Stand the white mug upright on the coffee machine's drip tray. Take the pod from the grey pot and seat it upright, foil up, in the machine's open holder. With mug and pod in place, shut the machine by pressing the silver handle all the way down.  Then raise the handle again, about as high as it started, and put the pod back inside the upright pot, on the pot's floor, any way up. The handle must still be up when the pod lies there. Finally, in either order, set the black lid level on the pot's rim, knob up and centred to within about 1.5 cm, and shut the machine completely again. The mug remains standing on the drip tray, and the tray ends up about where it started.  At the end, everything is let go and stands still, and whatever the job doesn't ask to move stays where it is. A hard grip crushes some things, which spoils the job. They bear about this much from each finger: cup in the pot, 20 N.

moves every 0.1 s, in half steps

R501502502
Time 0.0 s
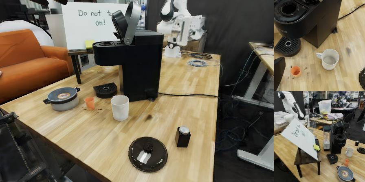C531 R453496341547566559579499439087

R508506509
R514510517502500499500
R522520523
R528526531502498499500
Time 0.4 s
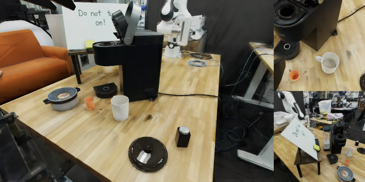C531 R457499344547565560579499438087

R534532535504498499500
R538538540505498497500
R542544543505498497500
R544552544505496497500
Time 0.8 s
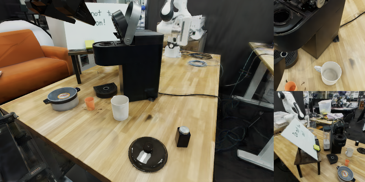C531 R463506351547563562579500439087

R545558544507496496500
R546564542507496496500
R545570538507498496500
R544574536507498496500
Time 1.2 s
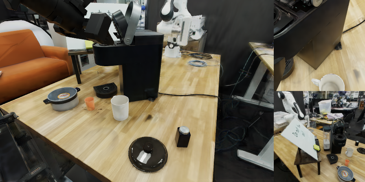C531 R473521360548557567581501441087

R541580533507496496500
R536582525508496494500
R532582518508496494500
R525584514508496494500
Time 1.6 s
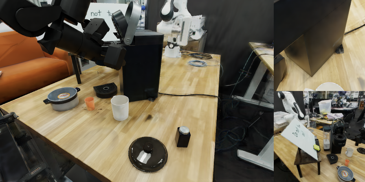C531 R480538365548552571582502443087

R521580508508496494500
R514580502508496494500
R510578495508496494500
R505574491506496493500
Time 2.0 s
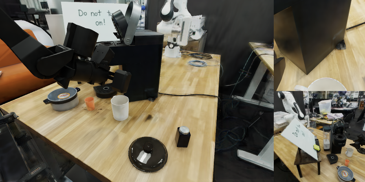C531 R483554364548546575584502445087

R500570485506496493500
R496566484506496493500
R491560481506496495500
R489552480506498495500
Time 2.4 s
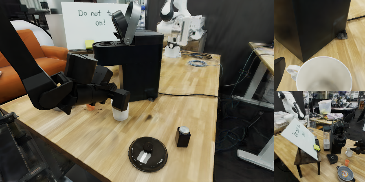C531 R482565361548541578585501447086

R487546480506498495500
R485540479506498495500
R485534479504496495500
R484526483504496495500
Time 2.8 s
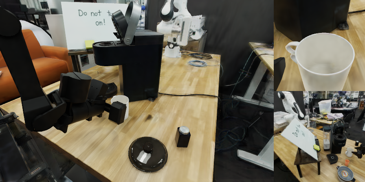C531 R478574356548536580586499449086

R485522485
R489516488503500497500
R492512491
R497506495
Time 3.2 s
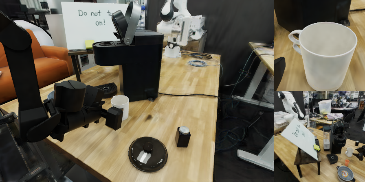C531 R476576354548534581586498450086

R499504498
hold
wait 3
R504506507502500499500
R508514515
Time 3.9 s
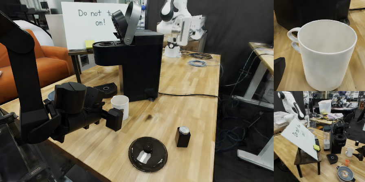C531 R477578355548534581586498450086

R509516519504498499500
R510514517505500497500
R510514517
R510512517504500499500
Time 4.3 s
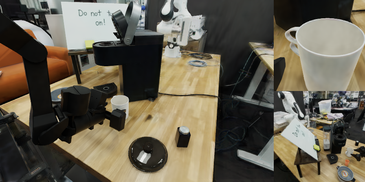C531 R479581358548531582587499450086

R511512518
R510510517502500499500
R510510517503500497500
R510508515
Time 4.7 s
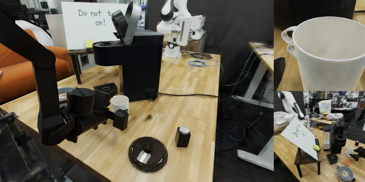C531 R480583361548529583587499450086

R510510515
R510508517502500499500
R505506510502500499492
R503500505502500499492
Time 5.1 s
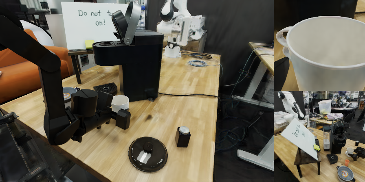C531 R482584364548527583587499450077

R499500502500500500485
R502500501500500500485
R500500500500500500485
R502500501500500500485
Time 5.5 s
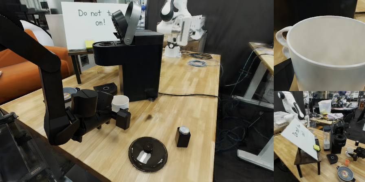C531 R482584364548527583587499450066

R499492502500500500485
R500482500500500500485
R500478500500500500492
R500476500500500500492
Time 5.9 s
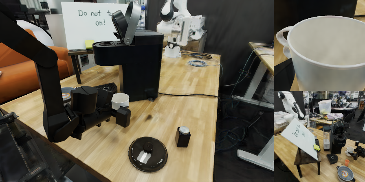C531 R482581364548527583587499450064

R500474500500500500492
R498474499
R498474499
R500474500
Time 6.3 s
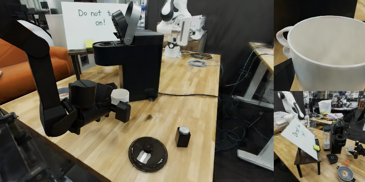C531 R482576364548527583587499450064

R501474498
R498472499
R498472499
R500472500
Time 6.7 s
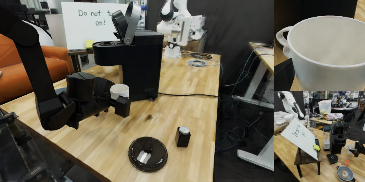C531 R482570364548527583587499450064

R501474498
R498474499
R500472500
R500474500
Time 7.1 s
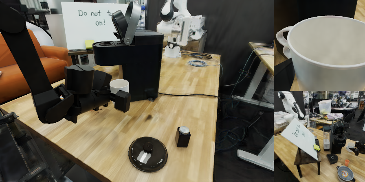C531 R482565365548527583587499450064

R500484500
R500494500
hold
hold
R493502510
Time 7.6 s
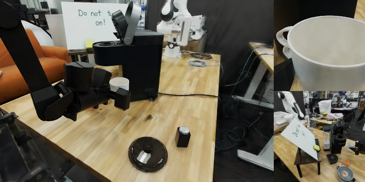C531 R482564365548527583587499450064

R476504541
R452506578
R428506604499500502490
R406508616
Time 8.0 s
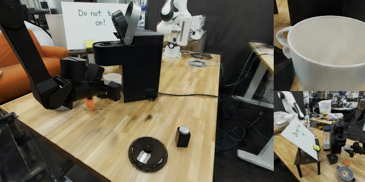C531 R471565381548528583587498451064

R392508612501500502490
R391508595
R406504573504502501490
R440502543
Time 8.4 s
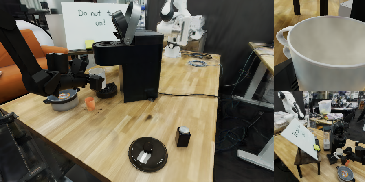C531 R451567398548527583587498450064

R475500516
hold
hold
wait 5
R505502510
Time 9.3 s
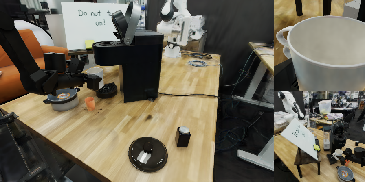C531 R450567399549527583586499450064

R511506518
R515506521
R513510520
R513512520
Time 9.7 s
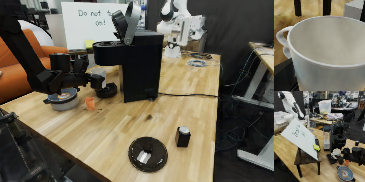C531 R452569403549527583586499450064

R511516520
R510518517
R510518515
R510516515
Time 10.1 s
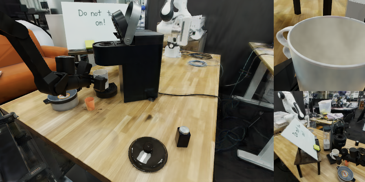C531 R454572407549527583586499450064

R510516515
R509514513
R507512512
R507510510
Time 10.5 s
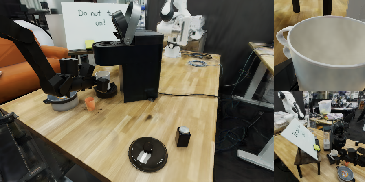C531 R456575409549527583586499450064

R507508510
R505510510
R505508510
R503504505500498500523
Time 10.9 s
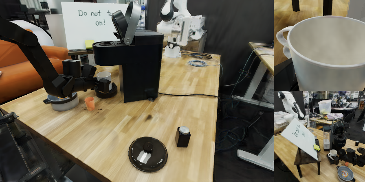C531 R457577411549527583586499450067

R501502502500500500523
R500502500500500500516
hold
R496496493
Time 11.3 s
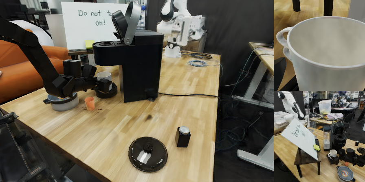C531 R457577411548527583587499450085

R492490485
R490484483
R489480482
R489482482
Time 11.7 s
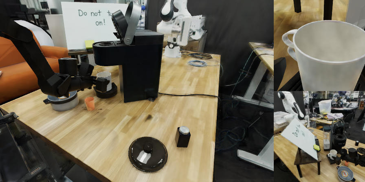C531 R455574407548527583587499450085

R489482482
R489482482500500500495
R489482482500500500495
R490482483500500500489
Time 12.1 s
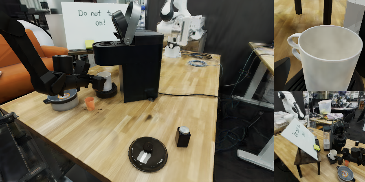C531 R452570404548527583587498450076

R490482483500500500495
R490482483500500500488
R489482482
R493488490500500500495
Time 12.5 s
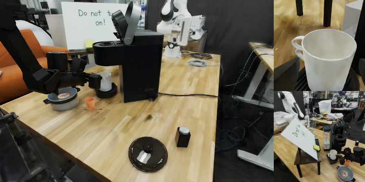C531 R450567401548527583587498451061

R499496498500500500505
hold
hold
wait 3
R492502498498498501500
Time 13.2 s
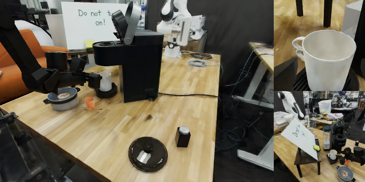C531 R450566400548527583587498451062

R468508495488492505500
R437522486474482509500
R409530476465474513500
R393538459458470515500
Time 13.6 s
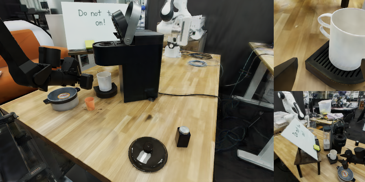C531 R437570396535545582593497462062

R388538440456470514500
R390538426456470514500
R403532424461472514500
R426524433468478511500
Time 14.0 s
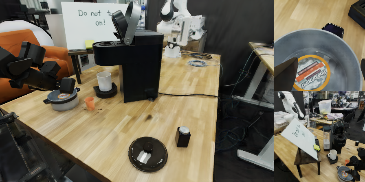C531 R417575382514569571598499482062

R455516456479488507500
R481506480493496502500
R495502494
hold
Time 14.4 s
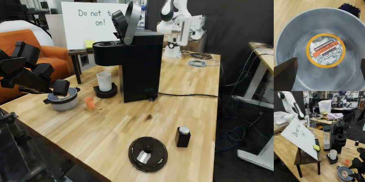C531 R412576378510573567599500486062

hold
hold
R500508506
R500516515
R501518519
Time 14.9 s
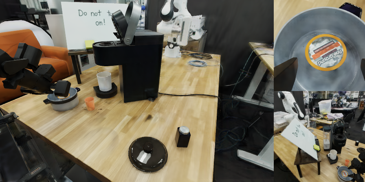C531 R413578380510574567599500486062

R501518519
R501518517
R499516516
R502514515
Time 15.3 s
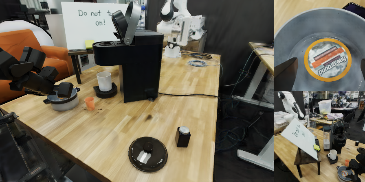C531 R413582383510574567599499486062

R502514515
R502514513
R500514513
R502508509500498500495
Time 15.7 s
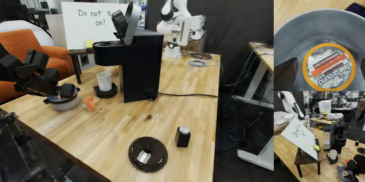C531 R413584386510574567599499486061

R501504502500498500495
R500500500500498500495
R499500502500500500495
R499502502500500500495
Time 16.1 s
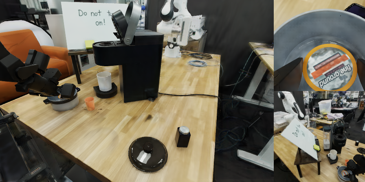C531 R413585386510574567599499486051

R500500500500500500495
R500500500500500500495
R500502500500500500495
R500502500500500500508
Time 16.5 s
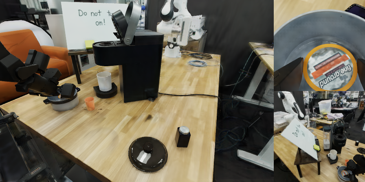C531 R413585386510573567599499486050

hold
R500494500
R500488500
R500480500
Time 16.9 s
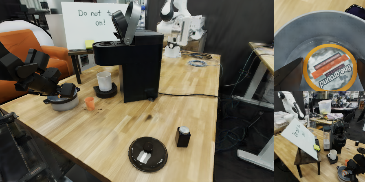C531 R413583386510574567599499486050

R499476502
R500476500
R500474500
R500472500
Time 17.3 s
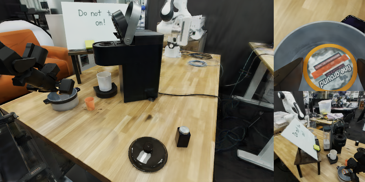C531 R413579386510574567599499486050

R499472502
R499474502
R499474502
R501470502
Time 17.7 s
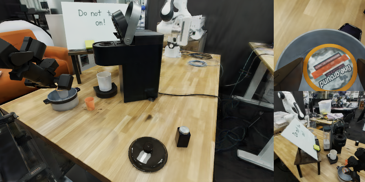C531 R413574386510574567599499486050

R499472502
R499472502
R499472502
R499482502
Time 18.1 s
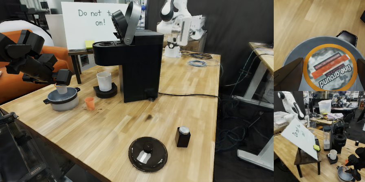C531 R413569386510574567599499486050

R501492502
hold
hold
R503494503
R517480507500506500500
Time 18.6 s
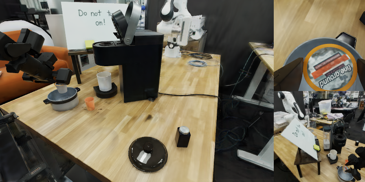C531 R414568386510574567599499486050

R536460513500512500500
R551440517500514500500
R565424515500518500500
R574408509502522501500
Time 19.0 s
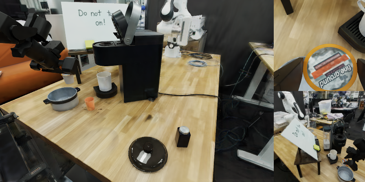C531 R425556390517574565597499476050

R582396499502524501500
R582390489500524500500
R579384477500524500500
R572388467500524500500
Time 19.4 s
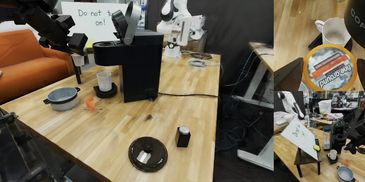C531 R441534387528574561591499459050

R564392458500522500500
R553402455500520500500
R541420458502518501500
R529438465502514501500
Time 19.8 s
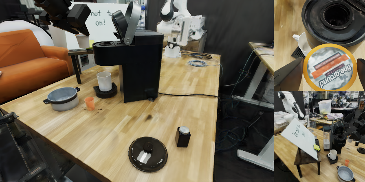C531 R451516380536574557585500447050

R517464478500508500500
R507484492
R502496499
hold
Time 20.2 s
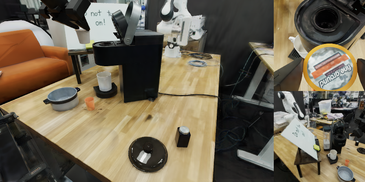C531 R453512378537574556584499445050

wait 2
R504500509
R511498518
R516498525
R518500524
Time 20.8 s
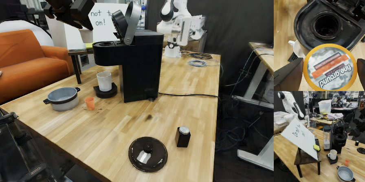C531 R455513381537574556584499445050

R516502523
R514500523
R514498525
R516500523
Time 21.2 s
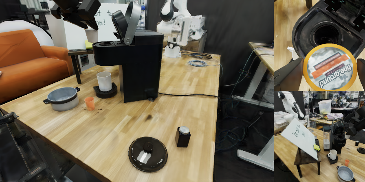C531 R458513386538574556584499445050

R516500523
R516500523
R514500523
R514502523
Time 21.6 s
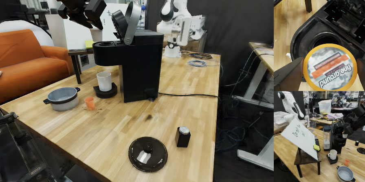C531 R461513390538574556584499445050

R514502523502498499500
R516500523
R516500523
R515500521
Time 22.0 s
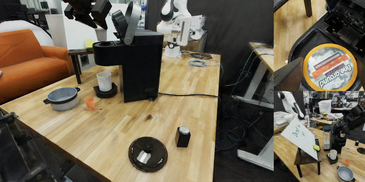C531 R464513395538573557584499446050

R513502520
R511504518
R508506515
R509508513
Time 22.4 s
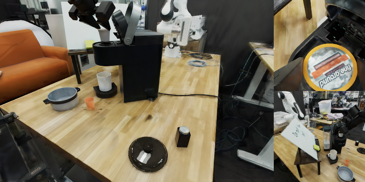C531 R467514398537573557584499446050

R505512510
R503516505
R499518502
R499516502
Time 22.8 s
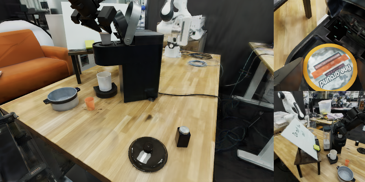C531 R467518399537573557584499446050

R499518502
R502518501
R499518502
R500518500
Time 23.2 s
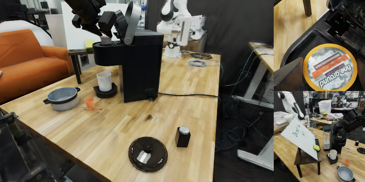C531 R467521399537573557584499446050

R498518499
R500518500
R499518502
R499518502
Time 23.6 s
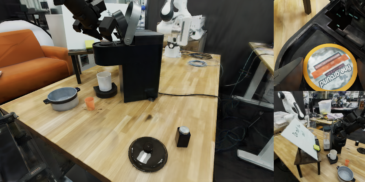C531 R467525399537573557584499446050

R499510502500500500514
R500504500500500500513
R502502501500500500507
hold
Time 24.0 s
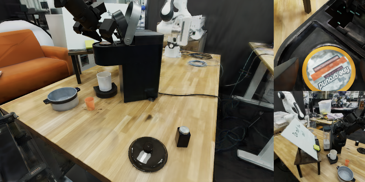C531 R467526399537573557584499446061

R497490495
R494480492
R491478487500500500495
R491482487500500500495
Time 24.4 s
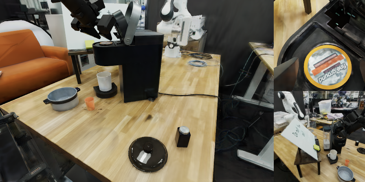C531 R466523397537573557584499446056

R492484485500502500495
R490482485500500500495
R490482485500500500495
R489480482500500500495
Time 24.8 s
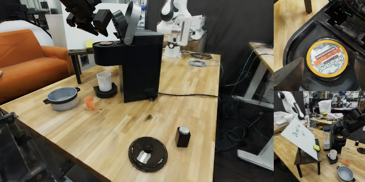C531 R464520395537573557584499446049

R489480482500500500495
R489482486500500500495
R489488486499500502495
R489484486500500500495
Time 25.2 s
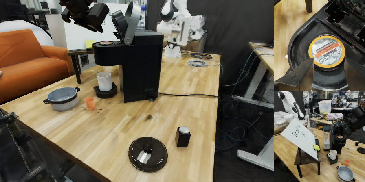C531 R462515391537573557584499446033

R488480484500500500495
R489478482500500500495
R489480482500500500495
R491484487500500500495
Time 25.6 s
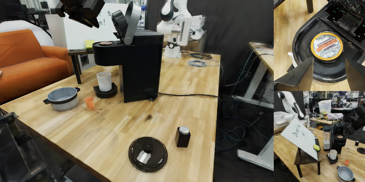C531 R460511388537573557584500446022

R496492493500500500495
R499500498500500500495
R500500500500500500495
R500502500498500499495
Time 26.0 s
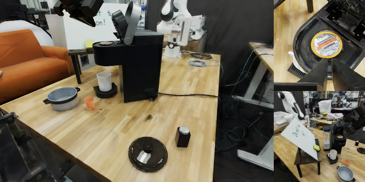C531 R459510388537573557584500446011

R500500500500500500496
R502500501500502500495
hold
hold
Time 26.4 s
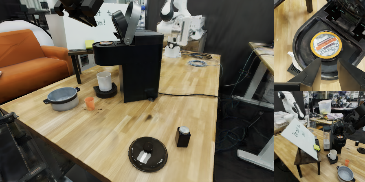C531 R459510388537573557584499446013

R500502500500500500495
R498500499500500500495
R500500500500500500495
R500498500500500500496
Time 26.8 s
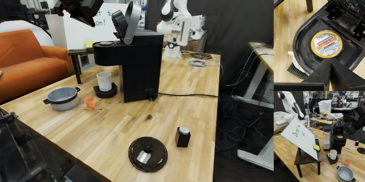C531 R459511388537573557584499446000

hold
hold
hold
R513484498510502503508
R551440490535510508500
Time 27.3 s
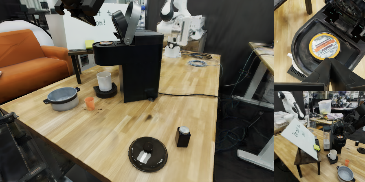C531 R462508387538571560583503444000

R591388472563516512500
R606352452576516512500
R589356438567510505500
R554398449544504500500
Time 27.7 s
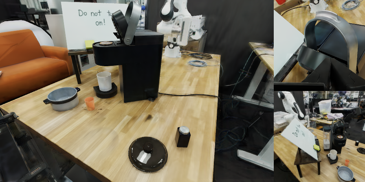C531 R481482379542540582575535444000

R521458477519500499500
R503496497
R499504502
hold
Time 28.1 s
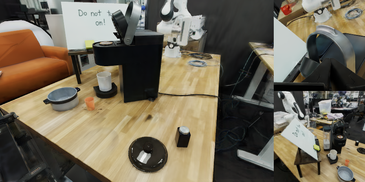C531 R482479377542535584576538446000

hold
R508504507
R534514527504502499500
R567528551508502500500
R593544567513500500500
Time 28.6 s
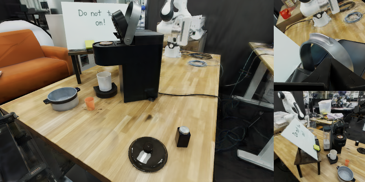C531 R492483384543532585575539447000

R604562572515500500500
R603572567515500498500
R590576555513500498500
R570566539511498497500
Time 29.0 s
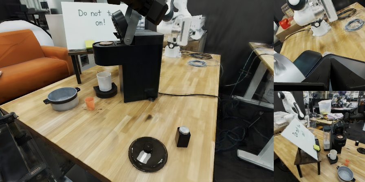C531 R511498396543524587575544451000

R543542523509500498500
R516516511
hold
hold
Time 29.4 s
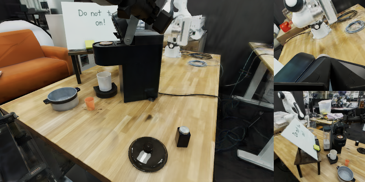C531 R514502398543521588575545452000

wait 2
R492502506500500500490
R482502511
R476502512
R474500509499498498500
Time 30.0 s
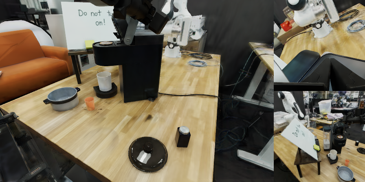C531 R511503400544521587575544452000

R474498503499498496500
R470494502500496494500
R468494503498496493500
R463492504498494493500
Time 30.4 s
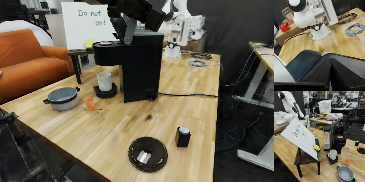C531 R508501398545520587577540451000

R462494503498494493500
R462496503498492493500
R462498503498492493500
R462500501498494493500
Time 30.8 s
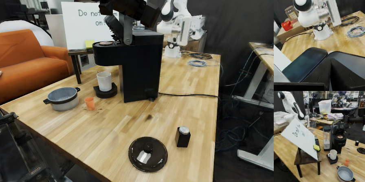C531 R503499397544518588580535452000

R462504501498494493500
R462504501498494493500
R462504501498492493500
R463506498498494493500
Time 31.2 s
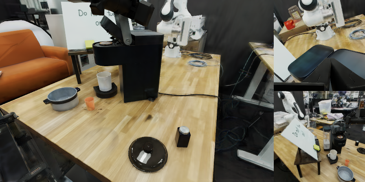C531 R497498395543516589583531454000

R463508498498494493500
R465510498498494493500
R468512497498494493500
R470516497498494493500
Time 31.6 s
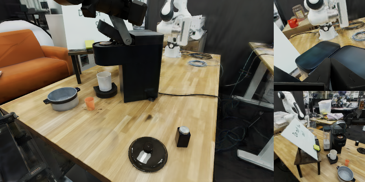C531 R491499394542514590586525456000

R470516495498496493500
R473518494498496493500
R473522494496496493500
R474524495496496491500
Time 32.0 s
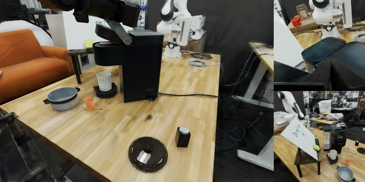C531 R486501393540513591589520458000

R479526494496498491500
R481526494498498491500
R481528494498498491500
R482532497496498491500
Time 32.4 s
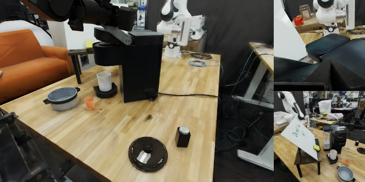C531 R482504391539510592591513460000

R484530497496500491500
R482530497496498491500
R482528497498498491500
R485526496498500493500
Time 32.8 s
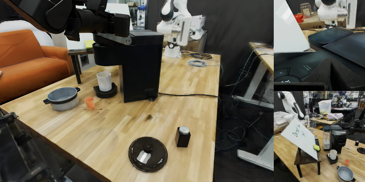C531 R478510390539509592592507461000

R490520499
R492516500499500496500
R490514497500498494500
R490516497
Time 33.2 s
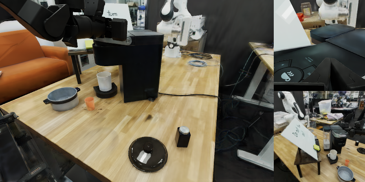C531 R477513390539509592592503461000

R492514500499500496500
R494514500
R492516498499500498500
R497510497
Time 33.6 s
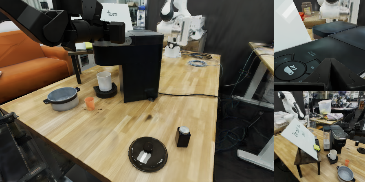C531 R475515390538508592592501461000

R498508499499500498500
R498508499
R496510499499500496500
R496510499
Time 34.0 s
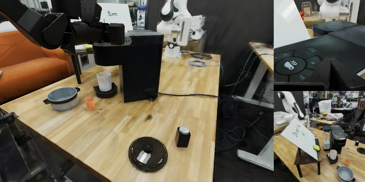C531 R475516389539507592592499461000

R498508499
R498508499
R498508499
R497504497
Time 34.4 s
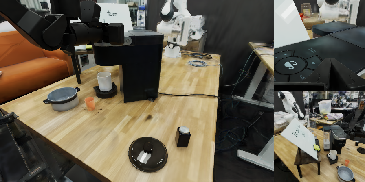C531 R474516389539507592592498461000

R496496493
R495492490
R497488489
R498492493
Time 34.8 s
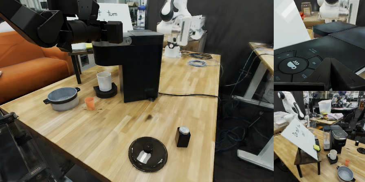C531 R474514388539508592592499461000

hold
hold
hold
R492504491
R484506485
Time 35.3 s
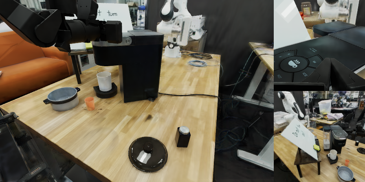C531 R473515386539508592592499461000

R481506480500502500500
R481506480
R480506482500504500500
R480508484
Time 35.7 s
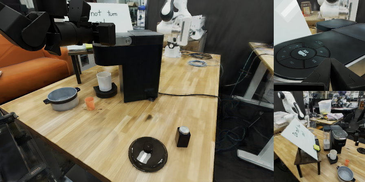C531 R468516383540508591592498460000

R479510488500506500500
R478512491500506500500
R476514495502506501500
R476514497502506501500
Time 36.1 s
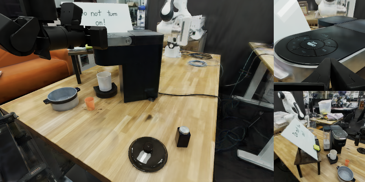C531 R464518381544507590590498456000

R479516502502508501500
R479516507500508500500
R479516508500508500500
R479516507500508500500
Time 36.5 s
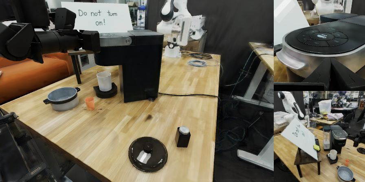C531 R459521382548507587588498452000

R479520507502510501500
R481518507502508501500
R481516507501508502500
R481516507499508502500
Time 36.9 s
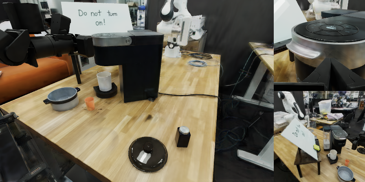C531 R455524384553506585585498447000

R479520508500508500500
R480520511500508500500
R487516517500506500500
R494512521500506500500
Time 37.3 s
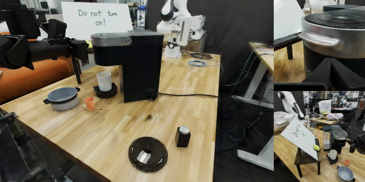C531 R451527387557506582582498443000

R502508521
R502508523500504500500
R503500520
R503492518500504500500
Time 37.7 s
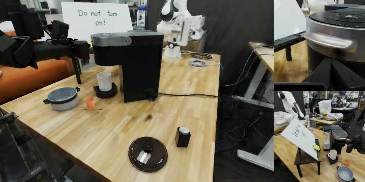C531 R452528391559506580581498441000

R504484509
R503478503
R500476500
R500474500
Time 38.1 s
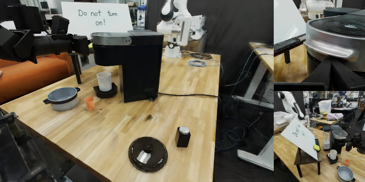C531 R452524392560507580580497440000

R500472500499500502500
R502472501
R502470501
R502472501
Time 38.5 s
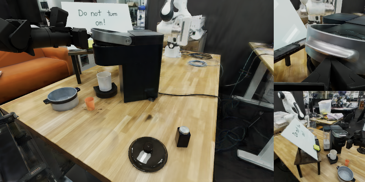C531 R453519392560507579580498440000

R504470501498500501500
R506470502
R506472502498502501500
R508472502
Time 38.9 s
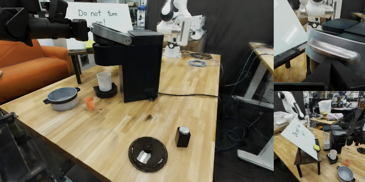C531 R454513392560509579580498440000

R508472502
R508472500499502502500
R512474501
R512474501498502501500
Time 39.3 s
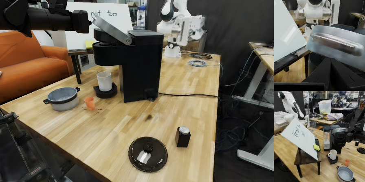C531 R456508393561510578579498438000

R512474503
R513474504498502501500
R508474500
R504476495500502500500
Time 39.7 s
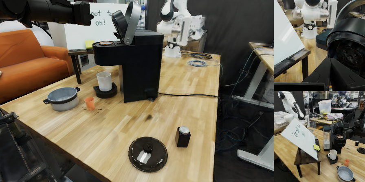C531 R458503393562512577578498438000

R497478489497502503522
R489480486494502507522
R486484483489500509540
R486484483486500511535
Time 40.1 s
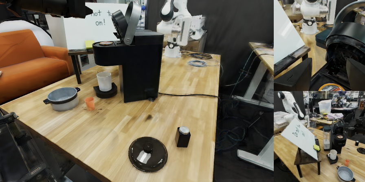C531 R456499390562519576578498437044

R493490490491500508527
R497496495497500503505
R500502500
hold
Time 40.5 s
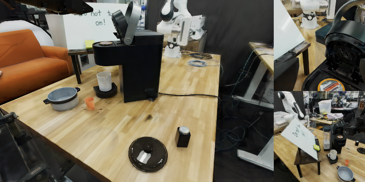C531 R455498389562522576578498437059

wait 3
R501502502
R508512509493500504500
R514522517485498510500
R517532521479498515500
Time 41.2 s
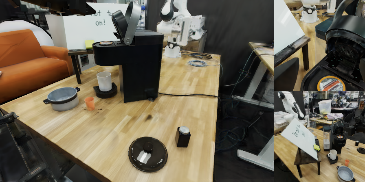C531 R457501392560530574578498438059

R519542522474498517500
R521548521471498521500
R520552516470498525500
R516554509470498525500
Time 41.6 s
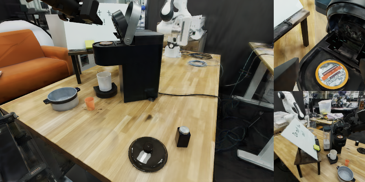C531 R461510395553552567579497439059

R515548500470500525500
R512544495472500523500
R507538492477502521500
R505530491483502516500
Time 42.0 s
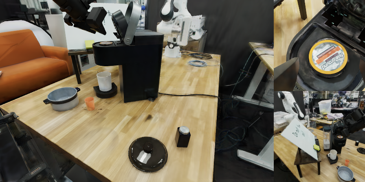C531 R463518394544571555579499439059

R501516496491500510500
R500508500496500505500
hold
hold
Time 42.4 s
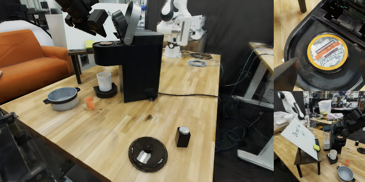C531 R463520393542573553579500438059

hold
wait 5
R505508506
R511514512
R513516514
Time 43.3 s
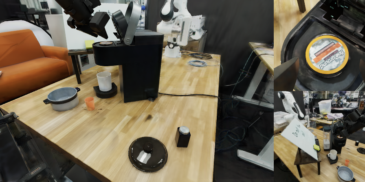C531 R464522395542574553579500438059

R513514514
R511514514
R507512510
R506512508
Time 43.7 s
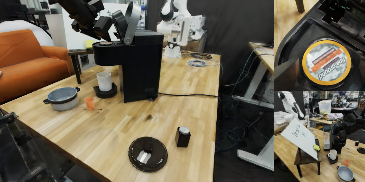C531 R466525397542574553578500438059

R506510508
R506512508
R504510507
R503504503500500500495
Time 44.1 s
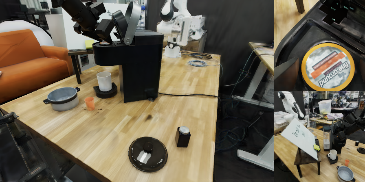C531 R467526398542574553578500438058

R499502502500498500495
R500502500498498499495
R500504500498500499495
R500504500500500500495
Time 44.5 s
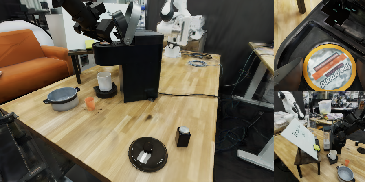C531 R467526399542573554579500439051

R500504500500500500495
R500504500500500500495
R501504498498500499495
R500504500500500500508
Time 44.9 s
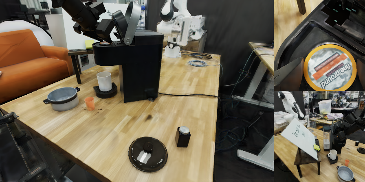C531 R467526399542573554579500439050

hold
R500498500
R500490500
R501482498
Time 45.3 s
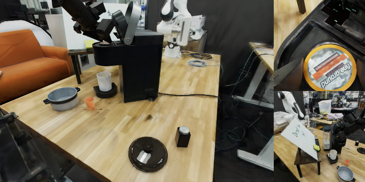C531 R467526399541574553579500439050

R500474500
R500468500
R500466500
R500466500
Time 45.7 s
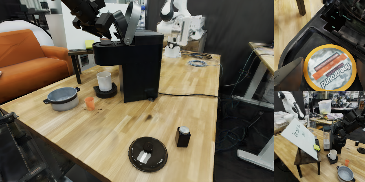C531 R467522398541574553579500439050

R498468499
R500468500
R500470500
R500468500
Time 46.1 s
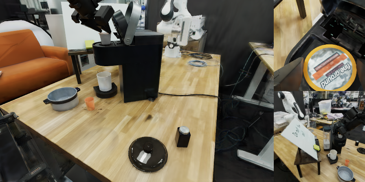C531 R467516398541574553579500439050

R500466500
R500478500
R500488500
R498494501
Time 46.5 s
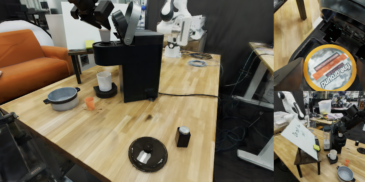C531 R467514398541574553579500439050

R500494500
R500494500
R500494500
R498492501
R500496500
hold
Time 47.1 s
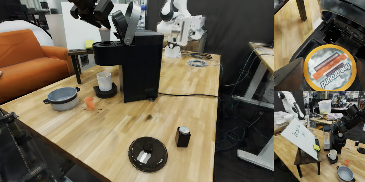C531 R467513398542574553579500439050

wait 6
R495500496
R479496488498496499500
R459494478498492499500
R441492466500488500500
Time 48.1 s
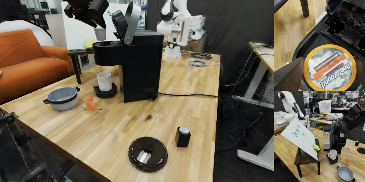C531 R463512396541574554580499440050

R434496456500488500500
R433502451500488500500
R437506452500488500500
R450508458500490500500
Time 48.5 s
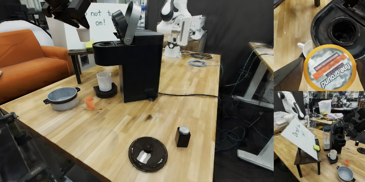C531 R449512385536574557585499448050

R469506472
R487504488
R497502497
hold
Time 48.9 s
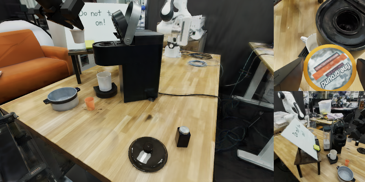C531 R446512383535574558586499449050

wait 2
R496506505
R487528517500494500500
R475560528500488500500
R460592536499482502500
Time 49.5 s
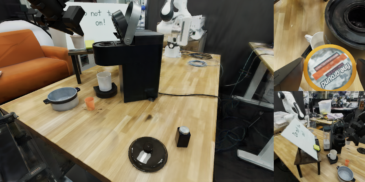C531 R442520386532574560589499454050

R445610538500478500500
R434624533498476499500
R427628521498474499500
R423626507500474500500
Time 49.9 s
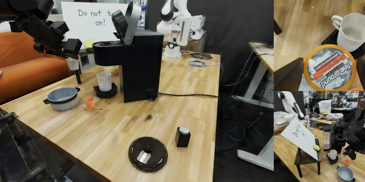C531 R429545391521574564595499469050

R423618494500476500500
R428604483500478500500
R440584478500480500500
R454562478500486500500
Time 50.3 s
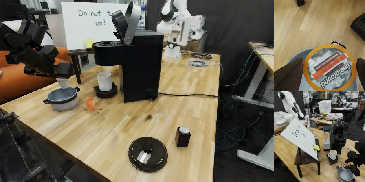C531 R415564387511574566599500484050

R473536486500492500500
R489514495
R501504498
hold
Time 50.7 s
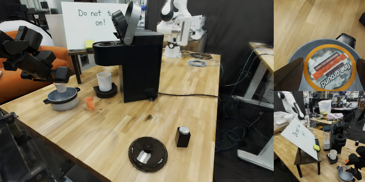C531 R413566386510574567599500486050

hold
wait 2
R498512499
R498524499
R498528499
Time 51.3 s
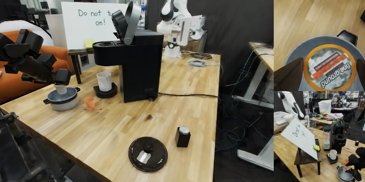C531 R413569386510574567599500486050

R500526500
R499526502
R499526502
R498526499
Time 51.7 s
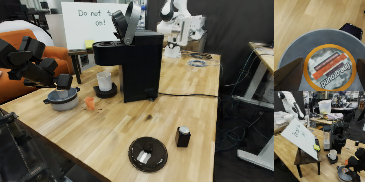C531 R413575386510574567599500486050

R498526499
R500526500
R500528500
R499524502
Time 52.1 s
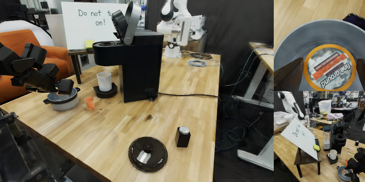C531 R413580386509574567599500486050

R498522499
R500518500
R500516500
R499510502500500500514
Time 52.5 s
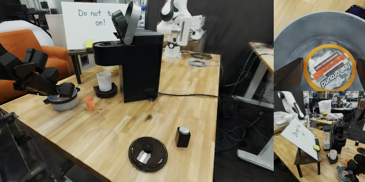C531 R413583385509574567599500486053

R500504500500500500513
R499500502500500500507
hold
R499488502
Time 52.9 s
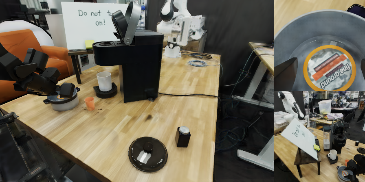C531 R413583385509574567599500486062

R500480500
R501474498
R499474496
R498476493500500500495
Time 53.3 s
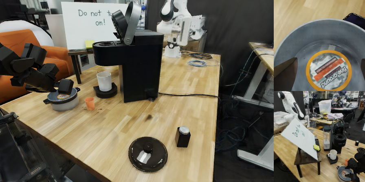C531 R413579385509574567599500486061

R500476494500500500495
R498476493500500500495
R500474494
R500474492500500500495
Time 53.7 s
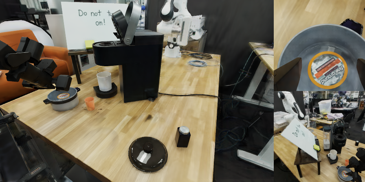C531 R412574384509574567599500486054

R500474492
R499484496
R498496499
hold
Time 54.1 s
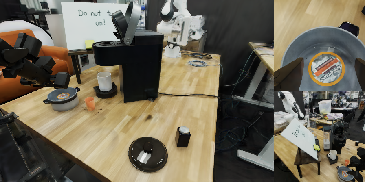C531 R412571383509574567599500486050

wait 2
R511500499500502500500
R541502495498510499500
R582506489498520499500
R621512477496530501500
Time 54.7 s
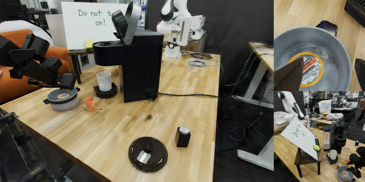C531 R423572382516575565597500477050

R651516460495538503500
R671518441493544502500
R684520420493548502500
R688522398494552505500
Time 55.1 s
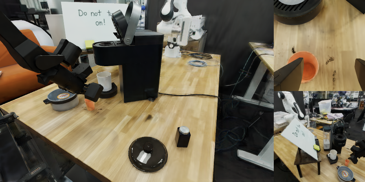C531 R457576369533577554585500448050

R684524376494552505500
R671522362494552505500
R651520354494550505500
R626520351496546505500
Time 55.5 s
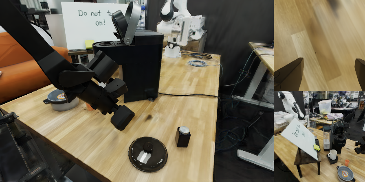C531 R490580341547580536562500421050

R601518359496540505500
R577514377497534503500
R552512407499526504500
R528508446499516502500
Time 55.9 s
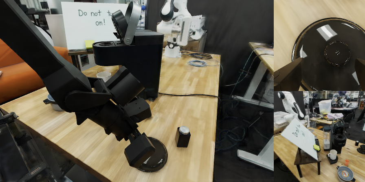C531 R504583319552582524543500410050

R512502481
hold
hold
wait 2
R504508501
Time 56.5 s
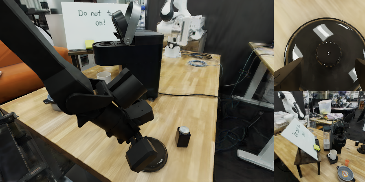C531 R505583318552582524542500409050

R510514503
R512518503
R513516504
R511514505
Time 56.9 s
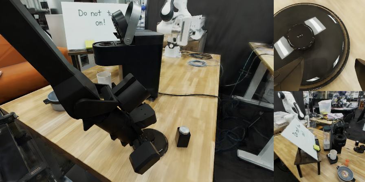C531 R507587319552582523542500409050

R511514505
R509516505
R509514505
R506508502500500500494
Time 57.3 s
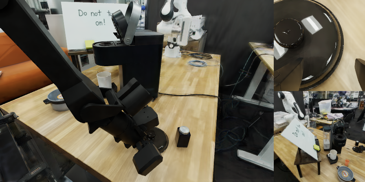C531 R509589320552582523542500409049

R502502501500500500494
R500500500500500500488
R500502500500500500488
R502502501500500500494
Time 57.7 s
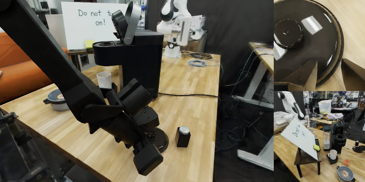C531 R509590320552582523542500409027

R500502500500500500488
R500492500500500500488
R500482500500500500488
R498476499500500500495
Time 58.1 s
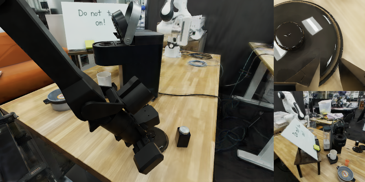C531 R509588320552582523542500409009

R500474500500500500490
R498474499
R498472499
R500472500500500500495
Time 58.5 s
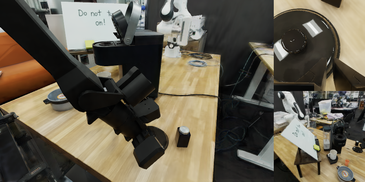C531 R509582320552582523542500409003

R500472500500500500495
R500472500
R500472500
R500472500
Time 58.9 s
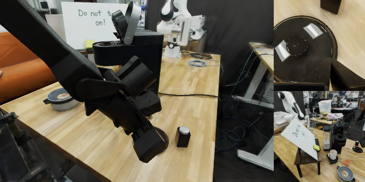C531 R509577320552582523542500409000

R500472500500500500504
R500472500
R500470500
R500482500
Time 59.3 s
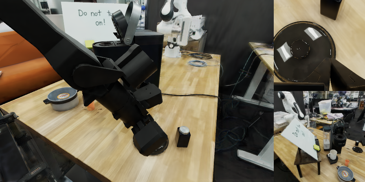C531 R509572320551583523542500409000

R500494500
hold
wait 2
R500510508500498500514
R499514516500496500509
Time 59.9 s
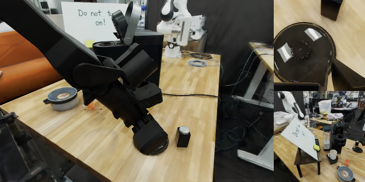C531 R509572321551582524542500409009

R498520520500496500513
R501518519500496500500
R501512511500498500508
R501510511500498500506
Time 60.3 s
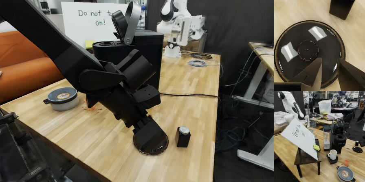C531 R509575324551583525544500410018

R500512513502498501510
R500512513
R501510511501498498507
R501510511501496498510
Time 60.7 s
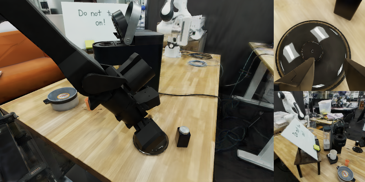C531 R509577326551582526545500411032

R499510510
R500512508
R500508508500498500509
R500508508500498500509
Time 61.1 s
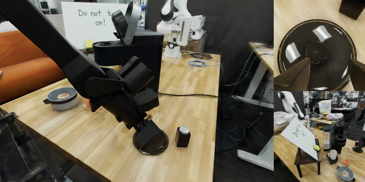C531 R509579327550582526547500412040

R500506508500498500505
R500508508
R502506507
R501506504
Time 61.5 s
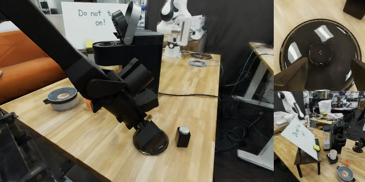C531 R509581329550582527548500412042

R501506504500498500508
R498506508500498500508
R500508508500498500505
R500506508
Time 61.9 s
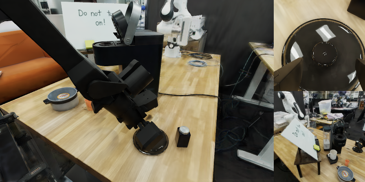C531 R509582330550582527548500413051

R500506506
R500506506
R501504504
hold
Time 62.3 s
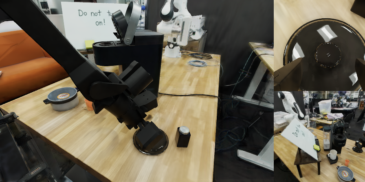C531 R508583331550582528549500413050

hold
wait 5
R503506503
R507514504
R509520505
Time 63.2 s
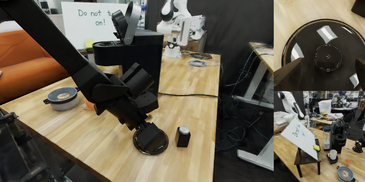C531 R510585332550582528549500413050

R511518505
R511516505
R509514505
R507514504
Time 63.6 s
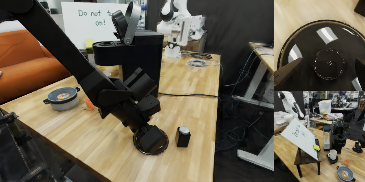C531 R511588333550582528549500413050

R509514505
R506508502500498500494
R502504501500500500494
R500502500500500500488
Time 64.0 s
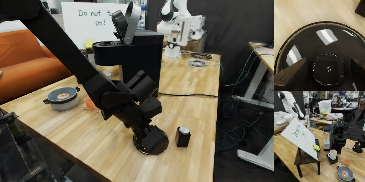C531 R512589333550582528549500413039

R500502500500500500488
R500502500500500500488
R500502500500500500488
R500492500500500500494
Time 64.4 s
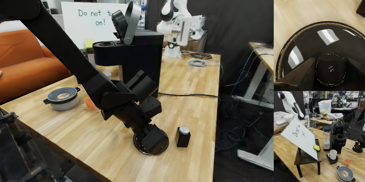C531 R512589333550582528549500413028

R500484500500500500488
R500476500500500500494
R500472500500500500494
R500470500500500500494
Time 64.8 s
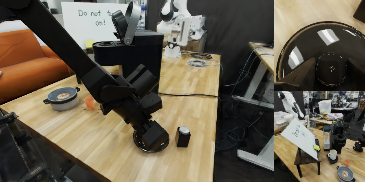C531 R512585333549582528549500413027

R500472500500500500504
R502470501
R500472500
R500470500
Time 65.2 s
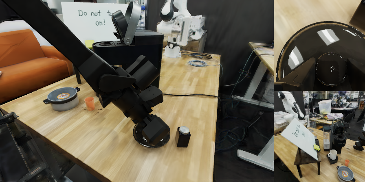C531 R512580333549583528549500413027

R500470500
R500472500
R502472501
R500472500
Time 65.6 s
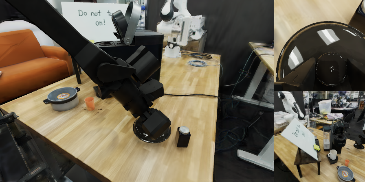C531 R512574333549583528549500413027

R500470500
R500482500
R500494500
hold
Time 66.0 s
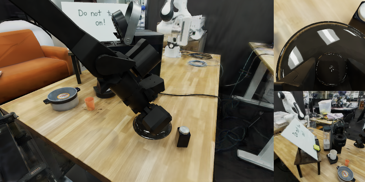C531 R512571333549582528549500413027

hold
R479498521500494500500
R422498567500478500500
R348498614500460500500
R294500628500448500500
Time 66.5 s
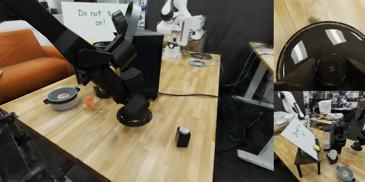C531 R492571348544582536564500423027

R277500608500446500500
R302504572500454500500
R372502534500470500500
R447500512500488500500
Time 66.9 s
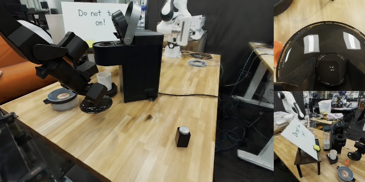C531 R459571360532583547583500444027

R491498502
hold
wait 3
R483498516500494500500
R436498554500478500500
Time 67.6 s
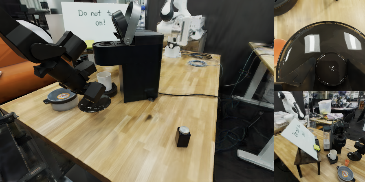C531 R456570363530582548585500447027

R375500595500462500500
R325500614500450500500
R306498602500448500500
R322498575500454500500
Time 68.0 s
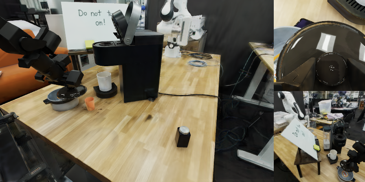C531 R423570383513582555598500478027

R380500542500470500500
R450502515498488499500
R491502502
hold
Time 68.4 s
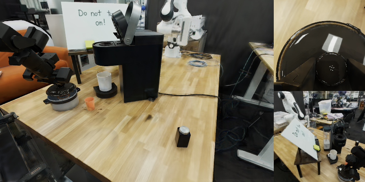C531 R413570386508583556599499487027

hold
hold
R500510500
R502520499
R500520500
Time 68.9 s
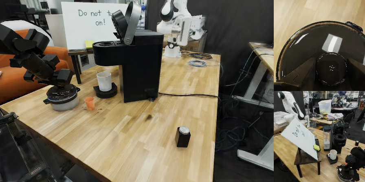C531 R413572386508583556599499487027

R498518499
R498514499
R501514498
R501510498499500502524
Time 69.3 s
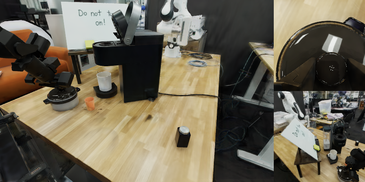C531 R413575386508583556599499487031

R501504498499500502524
R498502499500500500515
hold
R498494493
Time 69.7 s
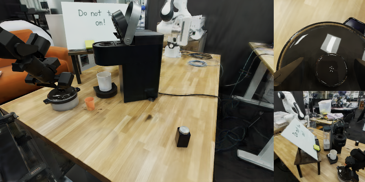C531 R412575386508582556599500487048

R498484487
R498480485
R498478487
R498478487500498500494
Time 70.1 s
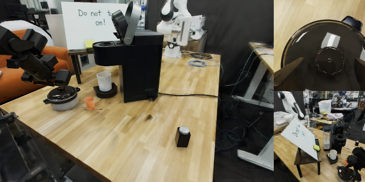C531 R412571384508582556599500487047

R498478485500500500494
R498478485500500500488
R496480484500500500488
R498478487500500500494
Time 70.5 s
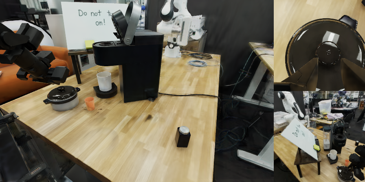C531 R412566381508583556599500487026

R498480485500500500488
R498488491500500500488
R499498496500500500489
R500500500500500500496
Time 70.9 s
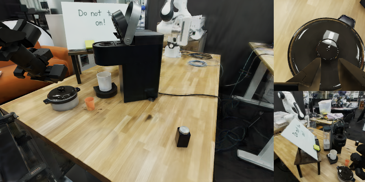C531 R412564380508582556599500487008

R500500500500500500491
hold
hold
R500500500500500500496
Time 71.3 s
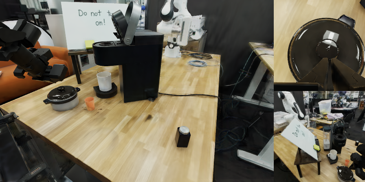C531 R412564380508582556599500487002

hold
hold
hold
R514484508503504503500
R556438529516516509504
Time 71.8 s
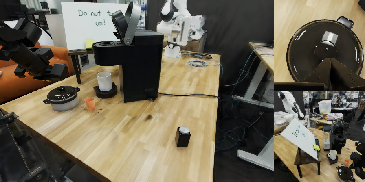C531 R414562381508582557599501484000

R613374547532532513500
R662314543546544515500
R696270515554550516500
R703246474559548513500
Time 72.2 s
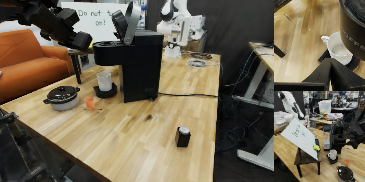C531 R442531388519565574590517461000

R686244433556544508500
R649268410549536504500
R601316411537528500500
R556386437523516498500
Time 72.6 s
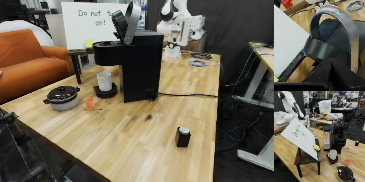C531 R476482372541536584575538446000

R520456475509506498500
R503494497
hold
hold
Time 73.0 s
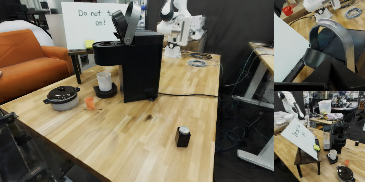C531 R477479371542534584575539447000

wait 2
R505502506
R524504519502500501500
R547510539504500499500
R567514555509500498500
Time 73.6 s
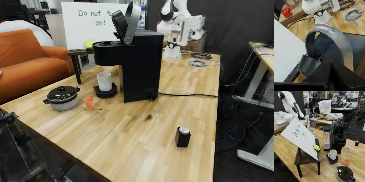C531 R484481376543532584575539447000

R581526565511500499500
R590538570511500499500
R593550569511500499500
R588556561511500499500
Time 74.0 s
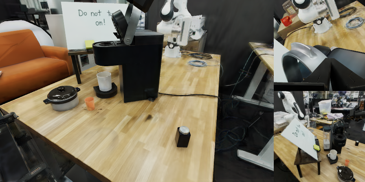C531 R499489388543527586575542449000

R581558553509500498500
R564554544509498498500
R547546530506500500500
R529530517
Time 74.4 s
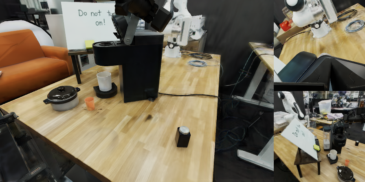C531 R513502397543522588575545452000

R510508507
R501498502
R500496500
hold
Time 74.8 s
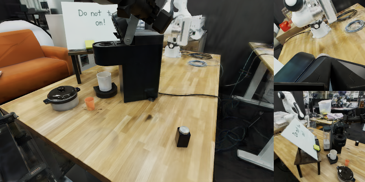C531 R514502398543522588575545452000

hold
R490500505500498500490
R482502511
R475500514501500498500
R474500509501500496500
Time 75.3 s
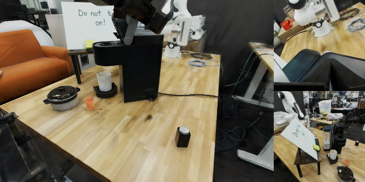C531 R511503399543521588576544452000

R474496505500498494500
R472494502500496494500
R468492503500496494500
R463492504498496493500
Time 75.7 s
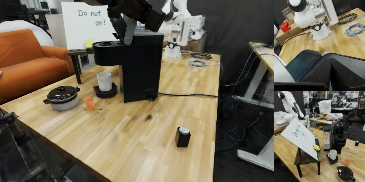C531 R508501398545519587577540451000

R463492504498494493500
R462492503498492493500
R462498501498492493500
R460500501498494493500
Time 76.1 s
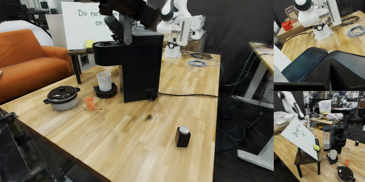C531 R503499397544518588580536452000

R460500501498494491500
R460502501498494491500
R461504499498492493500
R467504499499494496500
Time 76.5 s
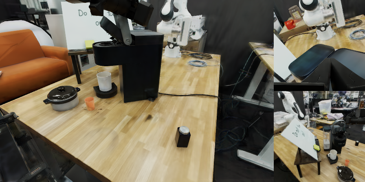C531 R497498395543516589584530454000

R469508499498494493500
R467510499498494493500
R466512496498494493500
R468512497498496493500
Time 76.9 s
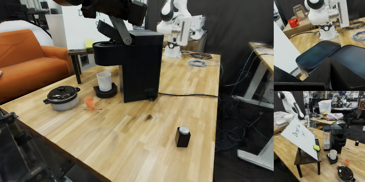C531 R491499394541514590586526456000

R470516495498496493500
R472516496498496493500
R474518495498496491500
R474520495496496491500
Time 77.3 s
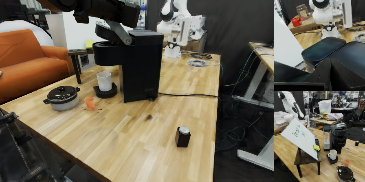C531 R486501393540512591589520458000

R479524494496498491500
R479526494498498491500
R481528494498498491500
R481528494496498491500
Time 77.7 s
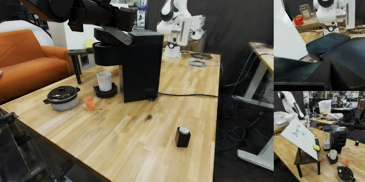C531 R482505391539510592591513460000

R482530497496498491500
R484526497498500491500
R484526497498500491500
R484524497498498491500
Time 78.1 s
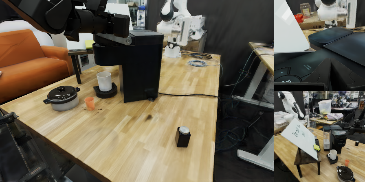C531 R478510390539509592592507461000

R487526496498498493500
R487522496498500493500
R488522499498500493500
R490520497500500494500
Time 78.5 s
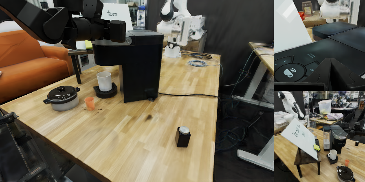C531 R475514390538509592592502462000

R492520498500500494500
R492520498500500494500
R496512499
R496506499
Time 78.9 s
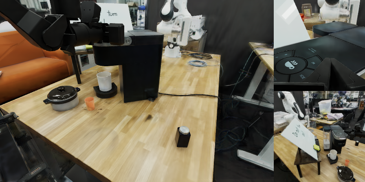C531 R474516389539506592592499461000

R496498493
R494492486
R493488481
R491484481
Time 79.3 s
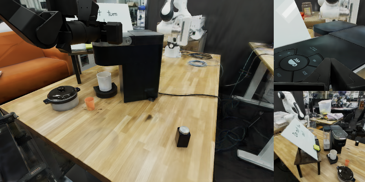C531 R473514387539508592592499461000

R490484478500500500514
R488484476500500500505
R490488476
R492488479
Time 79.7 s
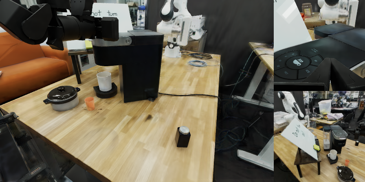C531 R471511382539507592592499461000

R492488479500500500510
R492486479498500499510
R489482480500500500527
R491480481500500500520
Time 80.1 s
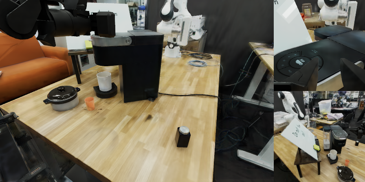C531 R469508378539508592592499461028

R491482481500500500540
R491478481500500500540
R492480479500500500540
R493482481500500500519
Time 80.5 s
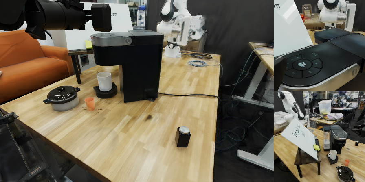C531 R468504374539508592592499461085

R496490491
R499496498
hold
hold
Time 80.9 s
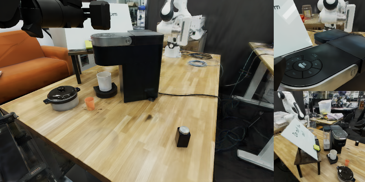C531 R468503373539508592592499461085

hold
hold
hold
hold
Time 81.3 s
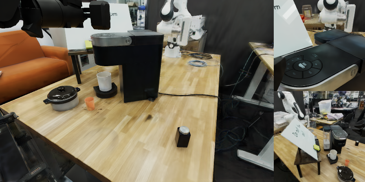C531 R467503373539508592592499461085

hold
hold
hold
hold
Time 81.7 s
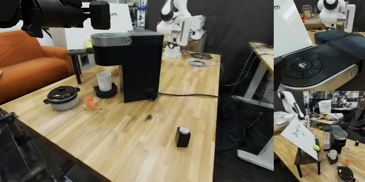C531 R467503373539508592592499461085

hold
hold
hold
hold
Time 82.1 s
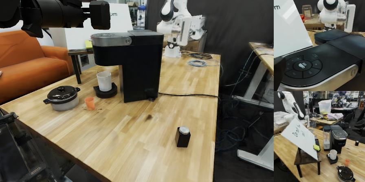C531 R467503373539508592592499461085

done
